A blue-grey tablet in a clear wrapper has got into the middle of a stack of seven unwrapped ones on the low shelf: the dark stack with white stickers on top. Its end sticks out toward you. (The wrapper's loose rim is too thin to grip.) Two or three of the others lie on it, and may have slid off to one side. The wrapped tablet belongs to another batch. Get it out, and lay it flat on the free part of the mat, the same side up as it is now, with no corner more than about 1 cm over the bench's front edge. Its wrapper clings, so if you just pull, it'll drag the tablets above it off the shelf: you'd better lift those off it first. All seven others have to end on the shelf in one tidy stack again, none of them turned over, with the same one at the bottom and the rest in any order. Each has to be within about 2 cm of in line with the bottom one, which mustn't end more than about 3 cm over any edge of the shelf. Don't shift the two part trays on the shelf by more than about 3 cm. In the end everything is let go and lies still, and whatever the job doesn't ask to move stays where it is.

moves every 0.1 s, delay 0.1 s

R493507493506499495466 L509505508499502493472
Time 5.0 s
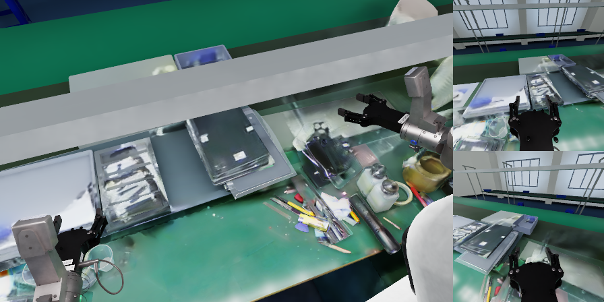C552 R577644402437525573575498566070e646664285 L426648326481527594598500520071e491674221

R486513486512498489466 L519511516498504485472
R481520480512497487477 L524511521498505482482
R481521479512497487494 L523510521498504483500
R481521479513497487500 L523510521499504483500
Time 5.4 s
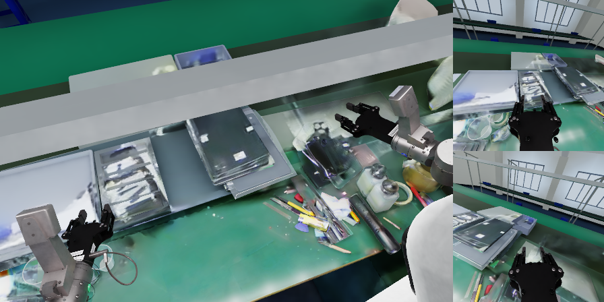C552 R571650396440520577571468563037e649661278 L435654334495535594596475515044e490674227

R481521479513497487500 L524511521499505482500
R481521479512497487500 L524511521498505482500
R481520479512497487500 L523510521498505483500
R480520479513497487500 L522513519496504482500e457488472
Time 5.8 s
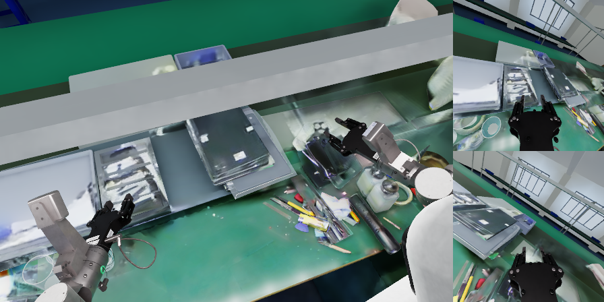C552 R564657388441516579560443556037e653658274 L444656342508533594589454508044e486673230

R480520479512496487500 L524520519494505480500e461488479
R481522480512496487500 L529526521493506477500e471490492
R482520481513497487500 L529526522493506477500e481493504
R482521480512497487500 L526520521494505480500
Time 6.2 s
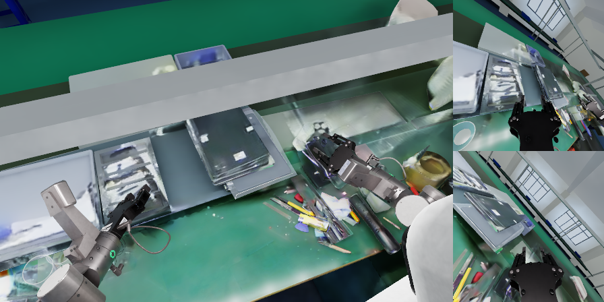C552 R558663382441511580547425546037e655656273 L453662348523535591574433506044e479671228

R481520480512497487500 L523515520496505483500
R482521481513498487500 L523512521498505483500
R482519481513497488500 L522513520498504483500
R482519481513497487500 L523513520497504482500
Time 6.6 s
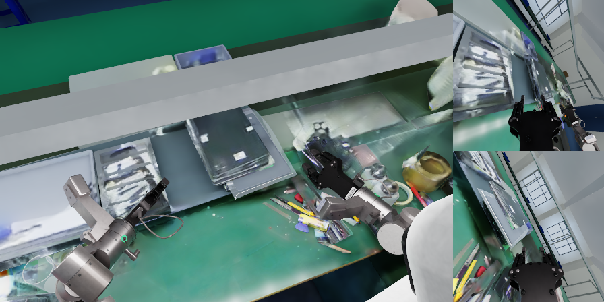C552 R551670374440507580531410530037e655656274 L463667356537531587556417505044e478670234

R482519482513498487500 L523513520497504482500e496497514
R481519482513498487500 L523513520497504483500e494496513
R482518482513497488500 L522514519497505483500
R484516483512497489500 L520512518498504484500
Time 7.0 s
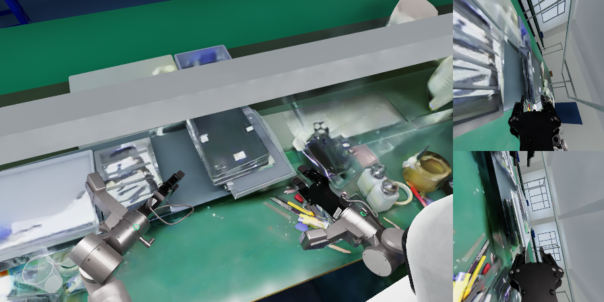C552 R544677367438502579511401511037e653658276 L472672364550523584534406506044e477670239

R486515486510499490500 L518510516498503486500
R488512489508499492500 L515508513498503489500e488494506
R493506494504499496500 L508504508499502494500e480492497
R498502499 L505507505498502497500
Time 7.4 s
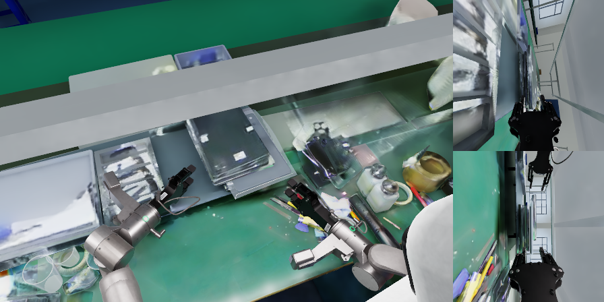C552 R540681363437500578500400500037e651660277 L478675369556516581518402507044e476669244

L508505506499502495500
L508503506499501494500
L507503505499501495500e486493499
L506503505500501496500e481491497
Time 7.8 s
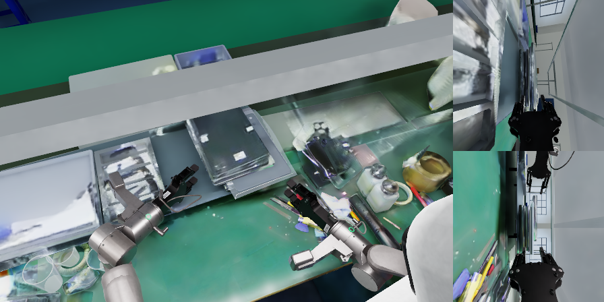C552 R540681363437500578500400500037e651660277 L481676371558512580510401507044e473667245

L504507503499502498500
L505505504499502497500
L504502504499501497500
L503500503e491495499
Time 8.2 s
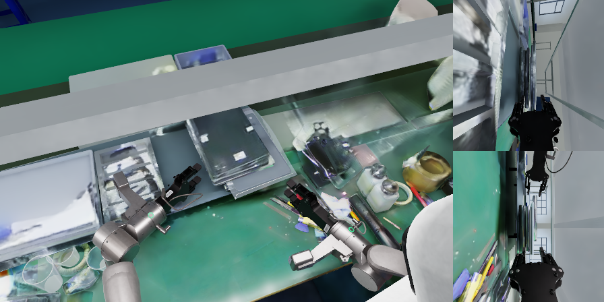C552 R540681363437500578500400500037e651660277 L482678372560511579507401508044e469665245

L502500501e490495497
hold
hold
hold
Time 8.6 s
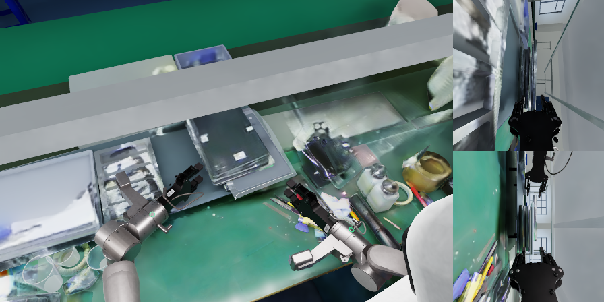C552 R540681363437500578500400500037e651660278 L483678373560511579507401509044e468664245

hold
R495500506 L504499506
R490500512 L508499512
R487499515 L511500514
R486499516 L511500514e496495509
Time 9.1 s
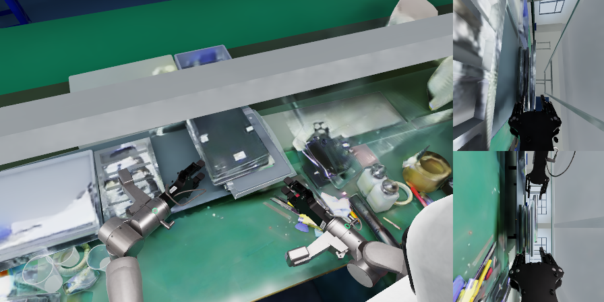C552 R537681367437500578500400500037e648662280 L485678376560511579507401508044e468663247

R486499516 L511500514e494494509
R487499516 L511502513
R487500515 L511501513
R487500516 L512500514
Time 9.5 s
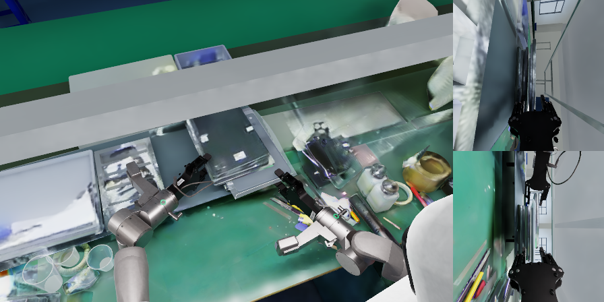C552 R532681373437500578500400499037e643665283 L489678382560511579507401508044e468662251

R492500509499500501464 L507500509500500500460
R497499503500500501464 L503500503500500500460
R499500500500499500477 L501501500500500500469
R499499500500499500492 L500501500500500500480
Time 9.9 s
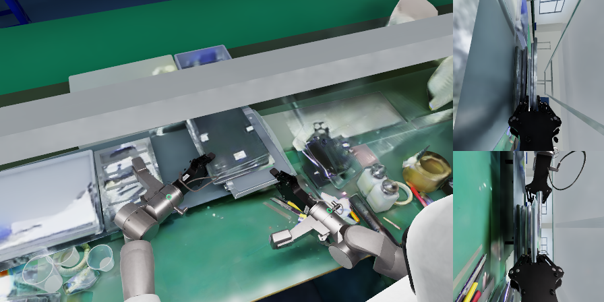C552 R530682375438500578500400500010e640667285 L491678384560511579507401508021e469662253

R499499500500500500492 L500501500500500500480
R499499500500500500492 L500501500500500500480
L500492500502500499490
L500483500503500497490
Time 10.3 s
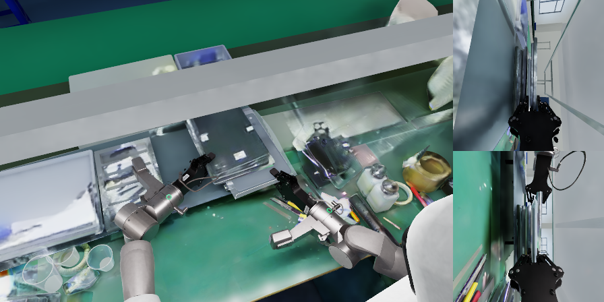C552 R530682375437500578500400500010e640667285 L491677384560510579507401508020e468662253

L500476500504500496490e493497497
L499475500505500497482e492496497
L500471501506500497483
L501467503506500496483
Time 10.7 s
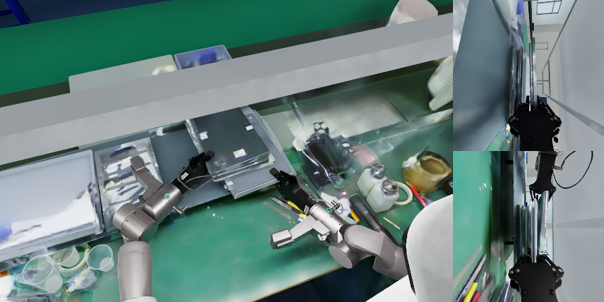C552 R530682375437500578500400500010e640667286 L491672383561506579503400505018e467661252

L500473502505500497490
L499477502504500498490
L499477502503500498490
L499478502503500499490
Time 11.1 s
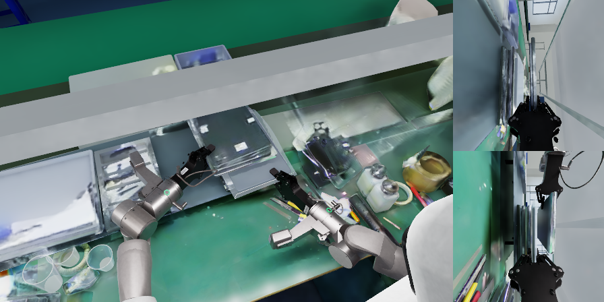C552 R530682375437500578500400500010e640667286 L491667383561503579501400503018e466661252

L499479502503500499490e492495499
L499479501503500498490e491494499
L500481501503500499490
L501482501
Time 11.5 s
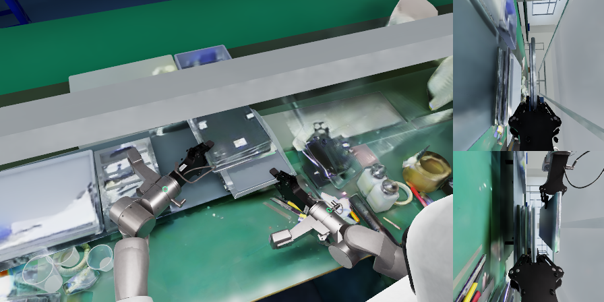C552 R530682375437500578500400500010e640667285 L491663383560503580501400502018e465660252

L501483501
L500485501503500499490
L499486502
L499487502
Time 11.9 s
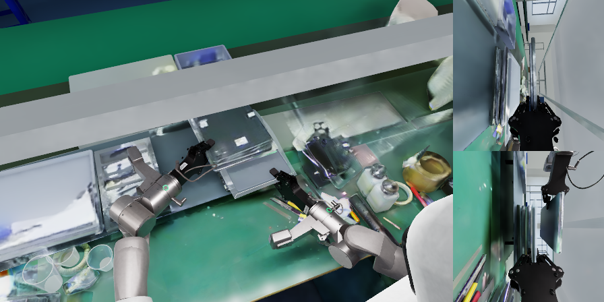C552 R530682375437500578500400500010e640667285 L491662383560503580501400502018e464660251

L499487501
L499488501
L499490501
L500494501
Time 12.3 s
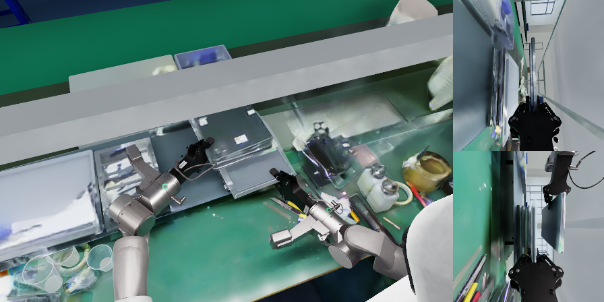C552 R530682375437500578500400500010e640667285 L491660384560501580501400501018e464660252

L500497500
L500498500
hold
hold
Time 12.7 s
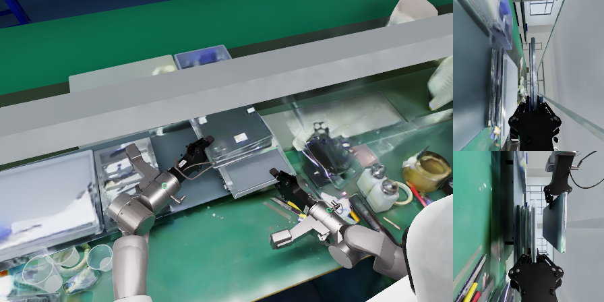C552 R530682375437500578500400500010e641667285 L491659384560500580500400500018e464660252

hold
R500494500
R500488500
R504487493
R509490487501499500492
R515495478500496500492
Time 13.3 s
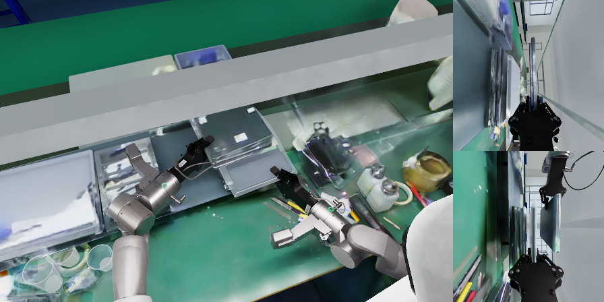C552 R530677372437500577500400500010e644665284 L491659384560500580500400500018e464660252

R520497472500495500492
R517500477500496499492
R518502478500494499492
R523500476500490500492
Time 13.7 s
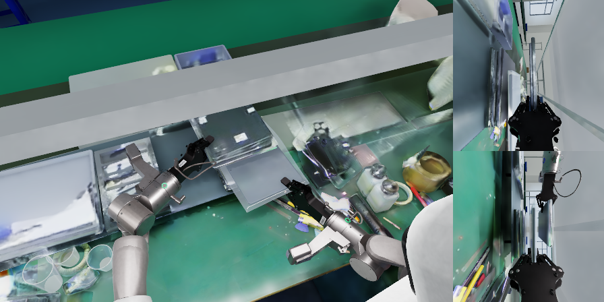C552 R538676361429500571501400501010e656655282 L491659384560500580500400500018e464660252

R526501474500489499492
R526503473501487498492
R525503472501485499492
R520503479500488499492
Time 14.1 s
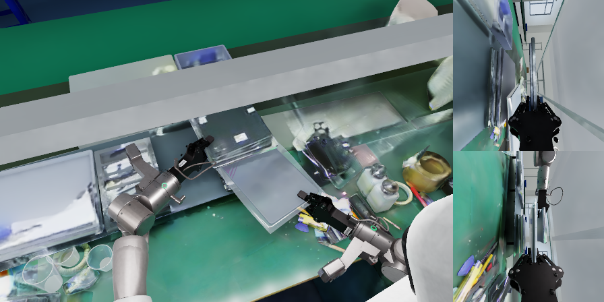C552 R546676351419499558501400500010e666644284 L491659384560500580500400500018e464660252

R512503483500487498492
R508501482501483499492
R501501485501481499492
R494502488500481499492
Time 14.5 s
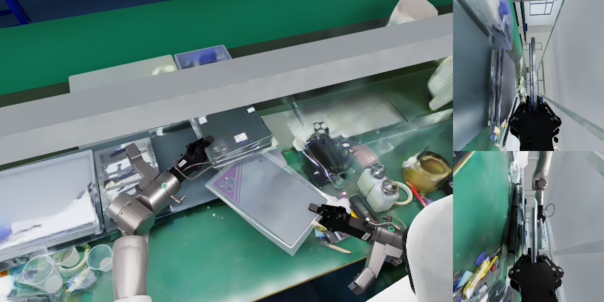C552 R548677342406500534500400501010e671635292 L491659384560500580500400500018e464660252

R486499491501482500492
R484499494502485500492
R486499497501489500492
R488498499501492500492
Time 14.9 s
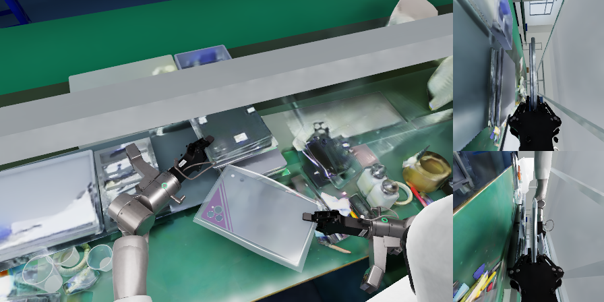C552 R543677338401500515500400501010e670636298 L491659384560500580500400500018e464660252

R489499499501493500492
R491499499500495500492
R493499500500496500492
R494499500500496501492
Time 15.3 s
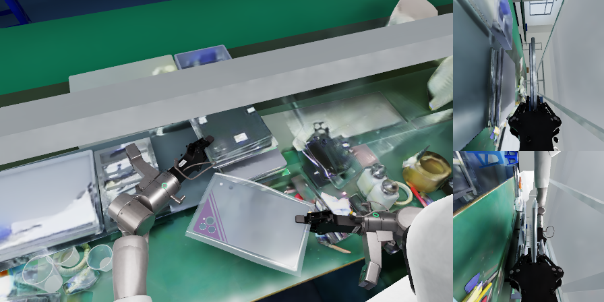C552 R539677336400501506499400500010e667639300 L491659384560500580500400500018e464660252

R494500500500496501492
R493499500500496500492
R495498501
R498499502
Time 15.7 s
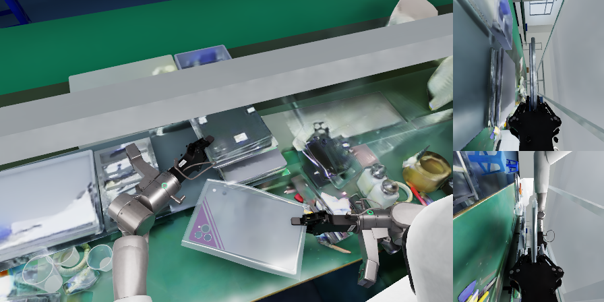C552 R537677335400501501499400500010e666641301 L491659384560500580500400500018e464660252

hold
R500500502
R500500502
R500500502
R500499502
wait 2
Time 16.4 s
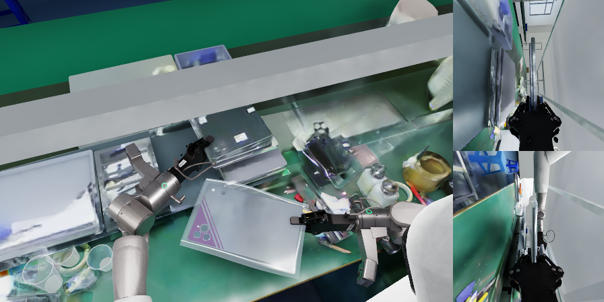C552 R536677335400500501500400500010e664642302 L491659384560500580500400500018e464660252

hold
R486501495500493499492 L500504500498500501490
R472503489500486498492 L500508500497500502490
R474501492500488499492 L500509500497500503490
R473500495500489499492 L500511500496500503490
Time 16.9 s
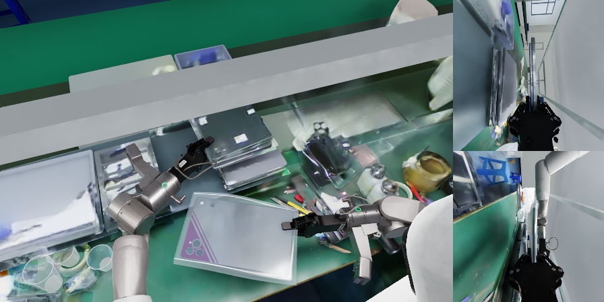C552 R529678332401503487497400500010e659648305 L491661384560503580502400503018e464659252

R469505492500486497492 L500512499496500503490
R475502494500489499492 L500509499497500502490
R474503499501490498492 L500510499497500502490
R470511498501487496492 L500513500497500502490
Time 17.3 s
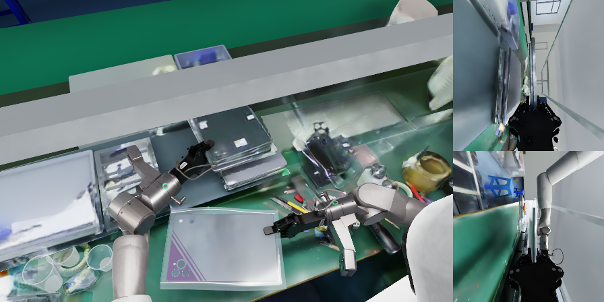C552 R519681329405508470492400500010e648655311 L491664384560508579505400507018e463659252

R478506499501491498492 L500510500
R478506504500493497492 L500512500
R475514503500490494492e466500528 L500514500
R473515503501490495492e463497530 L500518499
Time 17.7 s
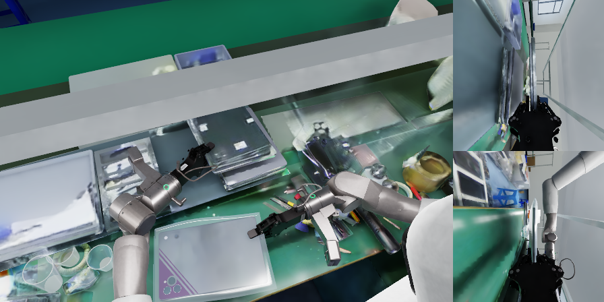C552 R510687329411514457486401498010e635658319 L491667384560510579506400507018e464659252

R477514506501492496492 L501519499
R482515506501495497492 L501519499
R485515505501497497492 L501519499
R489515505500497497492e482491517 L501518499
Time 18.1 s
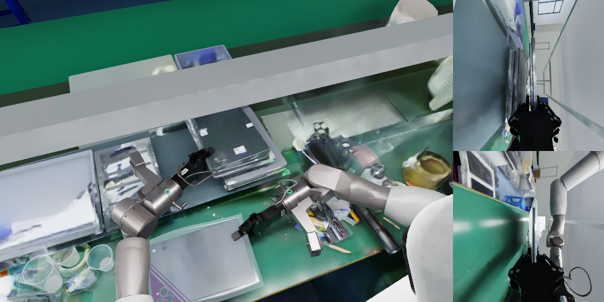C552 R502693331416520450480402494010e623657327 L491673384560510579506400507018e464660252

R491515504500498498492e483488518 L501518498
R494514505502499497492 L502514498499500501524e497498499
R496513503504499496492 L501511499499500501524e496498499
R497510501505499495522 L500509499499500501520
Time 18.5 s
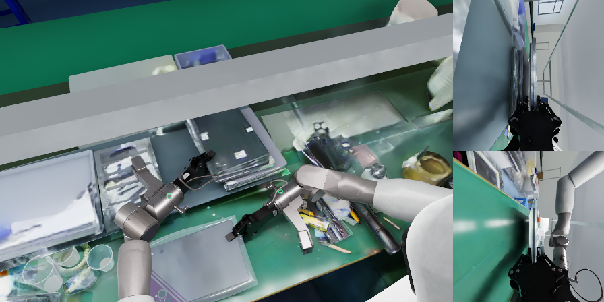C552 R500698333417524449477403492010e619654332 L491675384560508579505400506037e464660252

R499512500506499494522e500491509 L499512498
R501513498506499494517e501490510 L500514498
R503514499506499494500 L500515498497500502500
R503513500506499494500 L500516498497500501500
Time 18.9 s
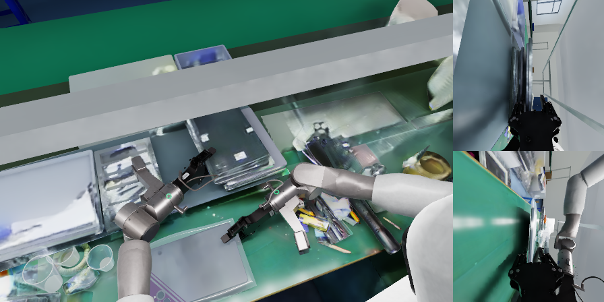C552 R499702333420534450470406484031e618652334 L491676384560508580505400506042e464659253

R502512500506499494500 L500516498
R507508503504500496500 L500514498
R512506505503500497500e509489508 L500511498
R519506509502500497500e512487509 L500510498
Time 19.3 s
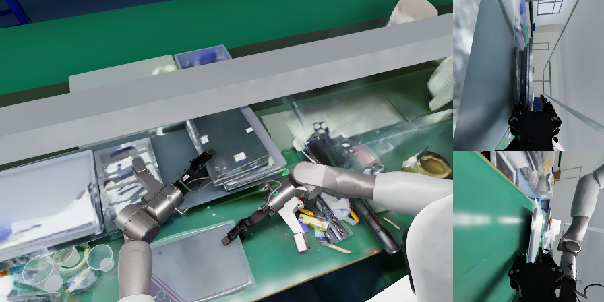C552 R501704333422540452466409479031e620650335 L491678384560508580505400507042e464659253

R522505510 L500510498
R522501511 L500510498
R521498509500501500500 L500510498
R516485508499503501500 L500507498
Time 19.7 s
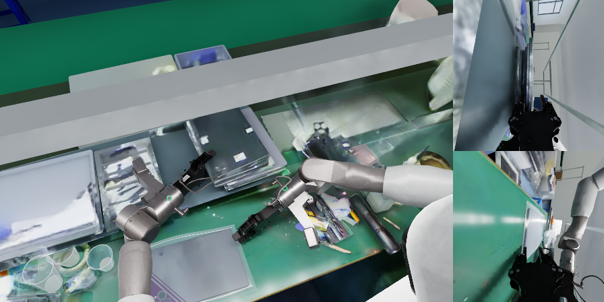C552 R508703337422540452466409478031e625646337 L491678384560509579505400507042e464659253

R513478505498504501500e522486503 L500507498
R508485503499503501500e516487504 L500506499
R508491503500503500540 L500505499e495497499
R507489502500504501540 L500503499e495497499
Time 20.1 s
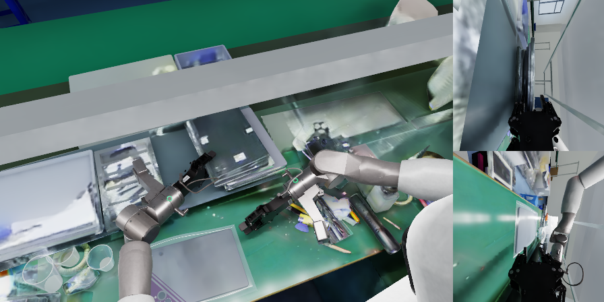C552 R510694339418536455468407483043e632642338 L491680384560510579505400508042e464659253

R507489502500504501528
R507493501499504500509
R506496501499503500500
R506498502
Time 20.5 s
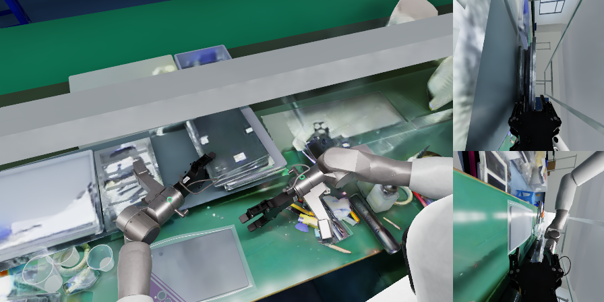C552 R512688339415533459470406485070e636640337 L491680384560510579506401508042e463659253

R505499502500502499500
R504499502500502499500
R504499501500502500500
R505500501
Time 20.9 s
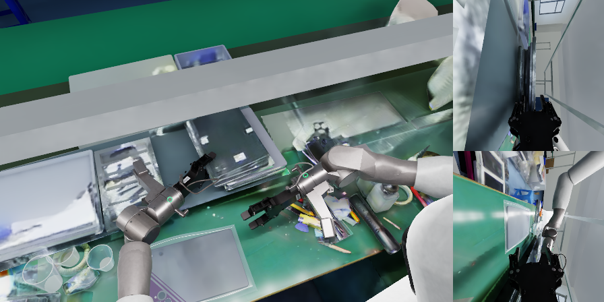C552 R512685340414532461471405486070e638640336 L491680384560510579506401508042e463659253

R505501501500502499500
R503504501
R503506500
R503506501
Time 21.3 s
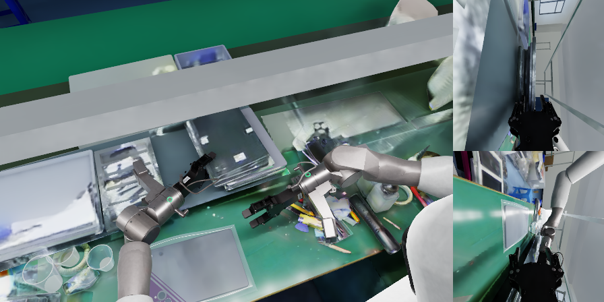C552 R512684340413531462472405487070e640639336 L491680384560510579506401508042e463659253

R503506501
R503506501
R503505501
R502504501
R501502500
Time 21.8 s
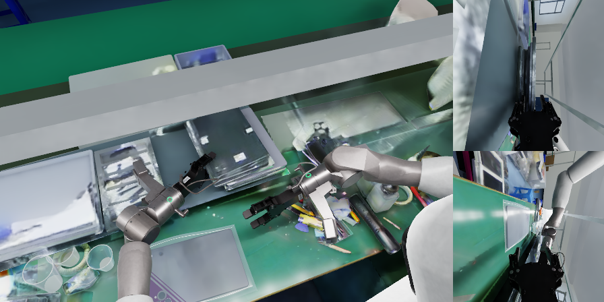C552 R513685340413532462470405487070e640639336 L491680384560510579506401508042e463658253

hold
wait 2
L489500498499500501500
L478500497
L471500497498499502500
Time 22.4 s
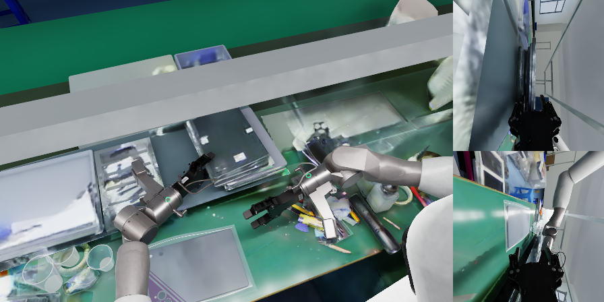C552 R513685340413533462470405487070e640639336 L486680383560512579507401509042e461657253

L471501498498499502500
L480500502499500501463
L487501507499500501463
L495501510500500500476
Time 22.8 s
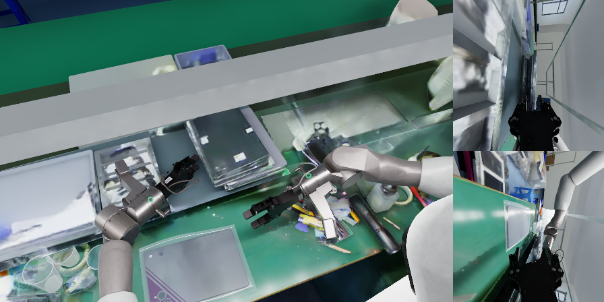C552 R513685340413533462470405487070e640639336 L479680383560514579508401511010e459654255

L498501511500500500495
L499502511
L498501511e498490514
L499501510e498490513
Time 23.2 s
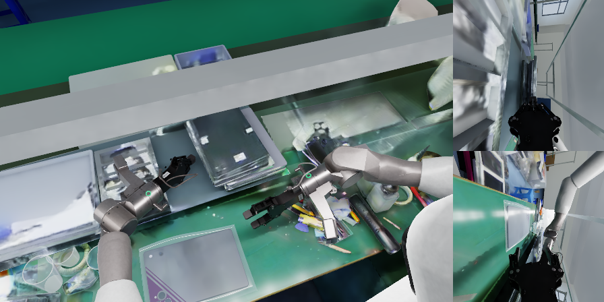C552 R513685340413533462470405487070e640639336 L478680388560513579508401510001e460652260

L500503510
L506502509
L512501507
L515501506
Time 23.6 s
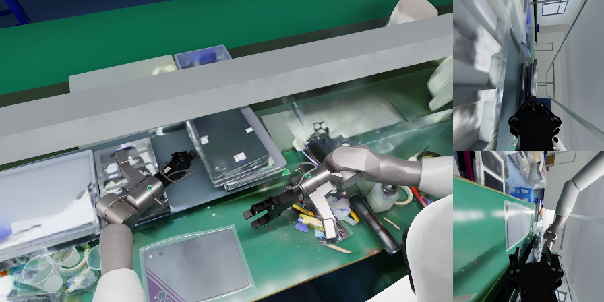C552 R513685340413533462470405487070e640639336 L479680391559514579509401511001e460650264

L517501506
L518501505
L518502503
L515502502
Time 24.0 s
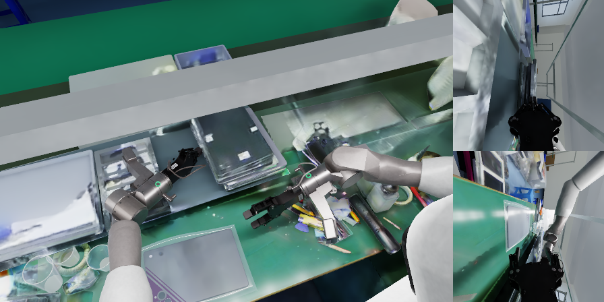C552 R513685340413533462470405487070e640639336 L483680394559514580509401511001e462651265

L511502501
L510502501
L511502501
L512502501500501500505
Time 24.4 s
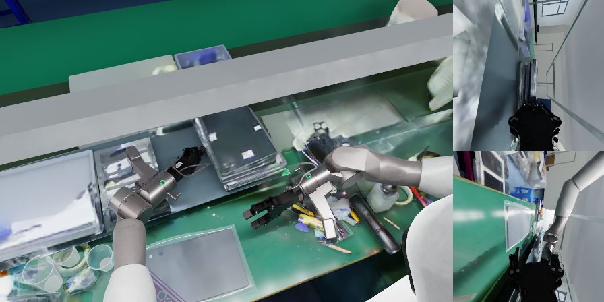C552 R513685340413533462470405487070e640639336 L486680395559514580509401511001e463651265

L512502501500501500505
L511503501499501500505
L509503500499501500505
L507503499500501500505
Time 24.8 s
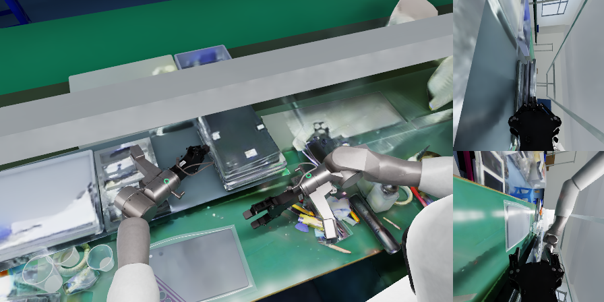C552 R513685340413533462470405487070e640639336 L488680395559514580509401511000e463652265

L506503499500501499505e498498501
L506503499499501499505e498498501
L503504498499501501505
L503503499499501501505
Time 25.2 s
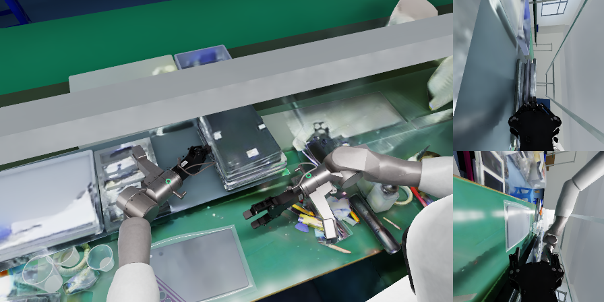C552 R513685340413533462470405487070e640639336 L488680395559513580508401511000e463651265

L503502499500501500505
L502501499500501500505
L502501499500501500505
L502501500500500500505
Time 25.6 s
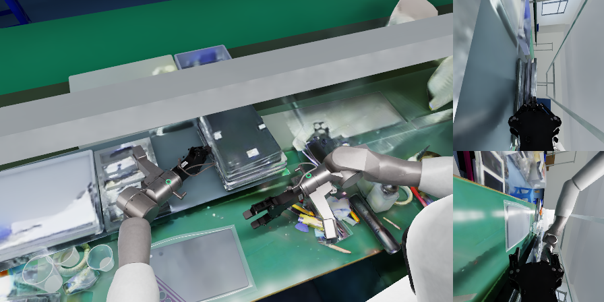C552 R513685340413533462470405487070e640639336 L489680395560513579508401511000e463651266

L501501500500500500505
L501500500500500500505
L493496489500500500505
L485492479500500500505
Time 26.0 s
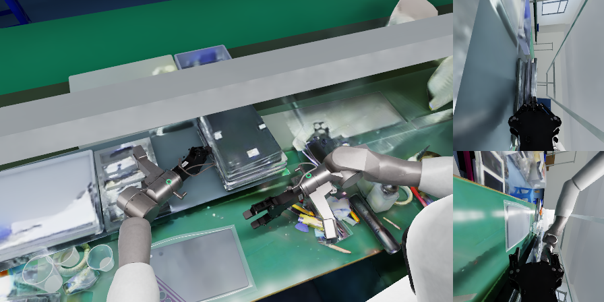C552 R513685340413533462470405487070e640639336 L489680394560514579508401511000e462652263

L476482474500499500540
L474473473500499500540
L476466474501499500540
L475465474501499501539
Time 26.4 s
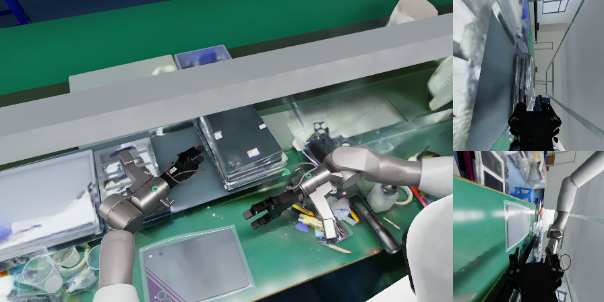C552 R513685340413533462470405487070e640639336 L481671383560514579508401512043e456652254

L484479484501499501527
L492492495501499501513
L498500499
L497499500
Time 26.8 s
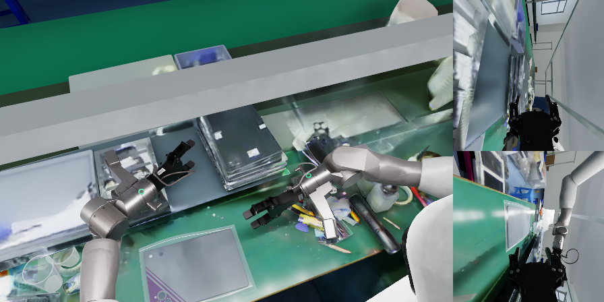C552 R513685340413533462470405487070e640639336 L478666379560514579509401511069e452651248

L496499500
L496499501
L497499501
L497499501
L498499500
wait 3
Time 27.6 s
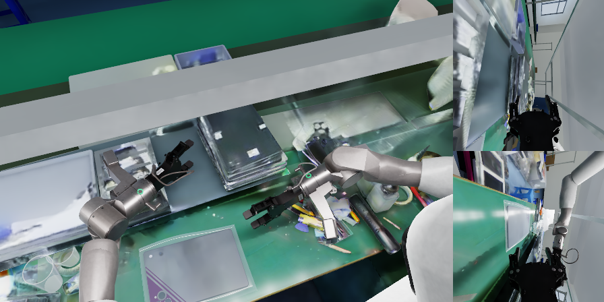C552 R513685340413533462470405487070e640639336 L477666379560514579509401511069e452651248

hold
hold
hold
hold
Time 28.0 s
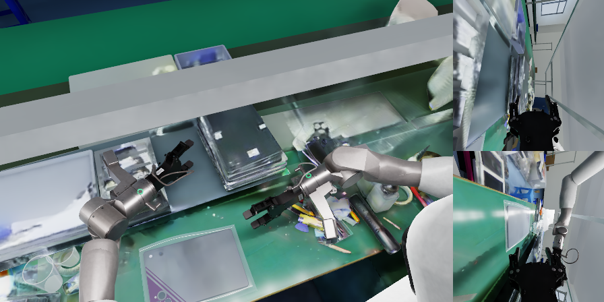C552 R513685340413533462470405487070e640639336 L477666379560514579509401511069e452651248

hold
hold
hold
hold
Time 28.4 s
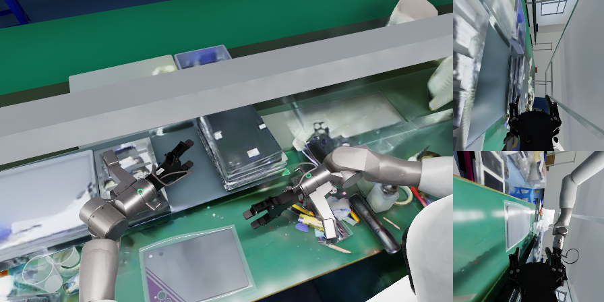C552 R513685340413533462470405487070e640639336 L477666379560514579509401511069e452651248

hold
hold
hold
hold
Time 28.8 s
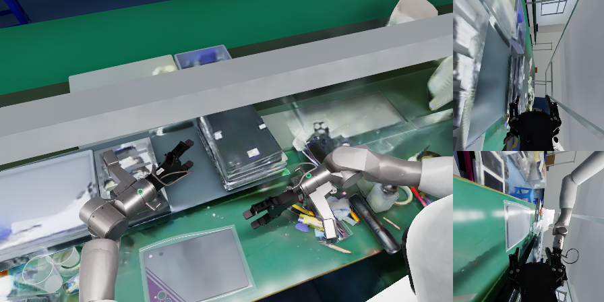C552 R513685340413533462470405487070e640639336 L477666379560514579509401511069e452651248

done
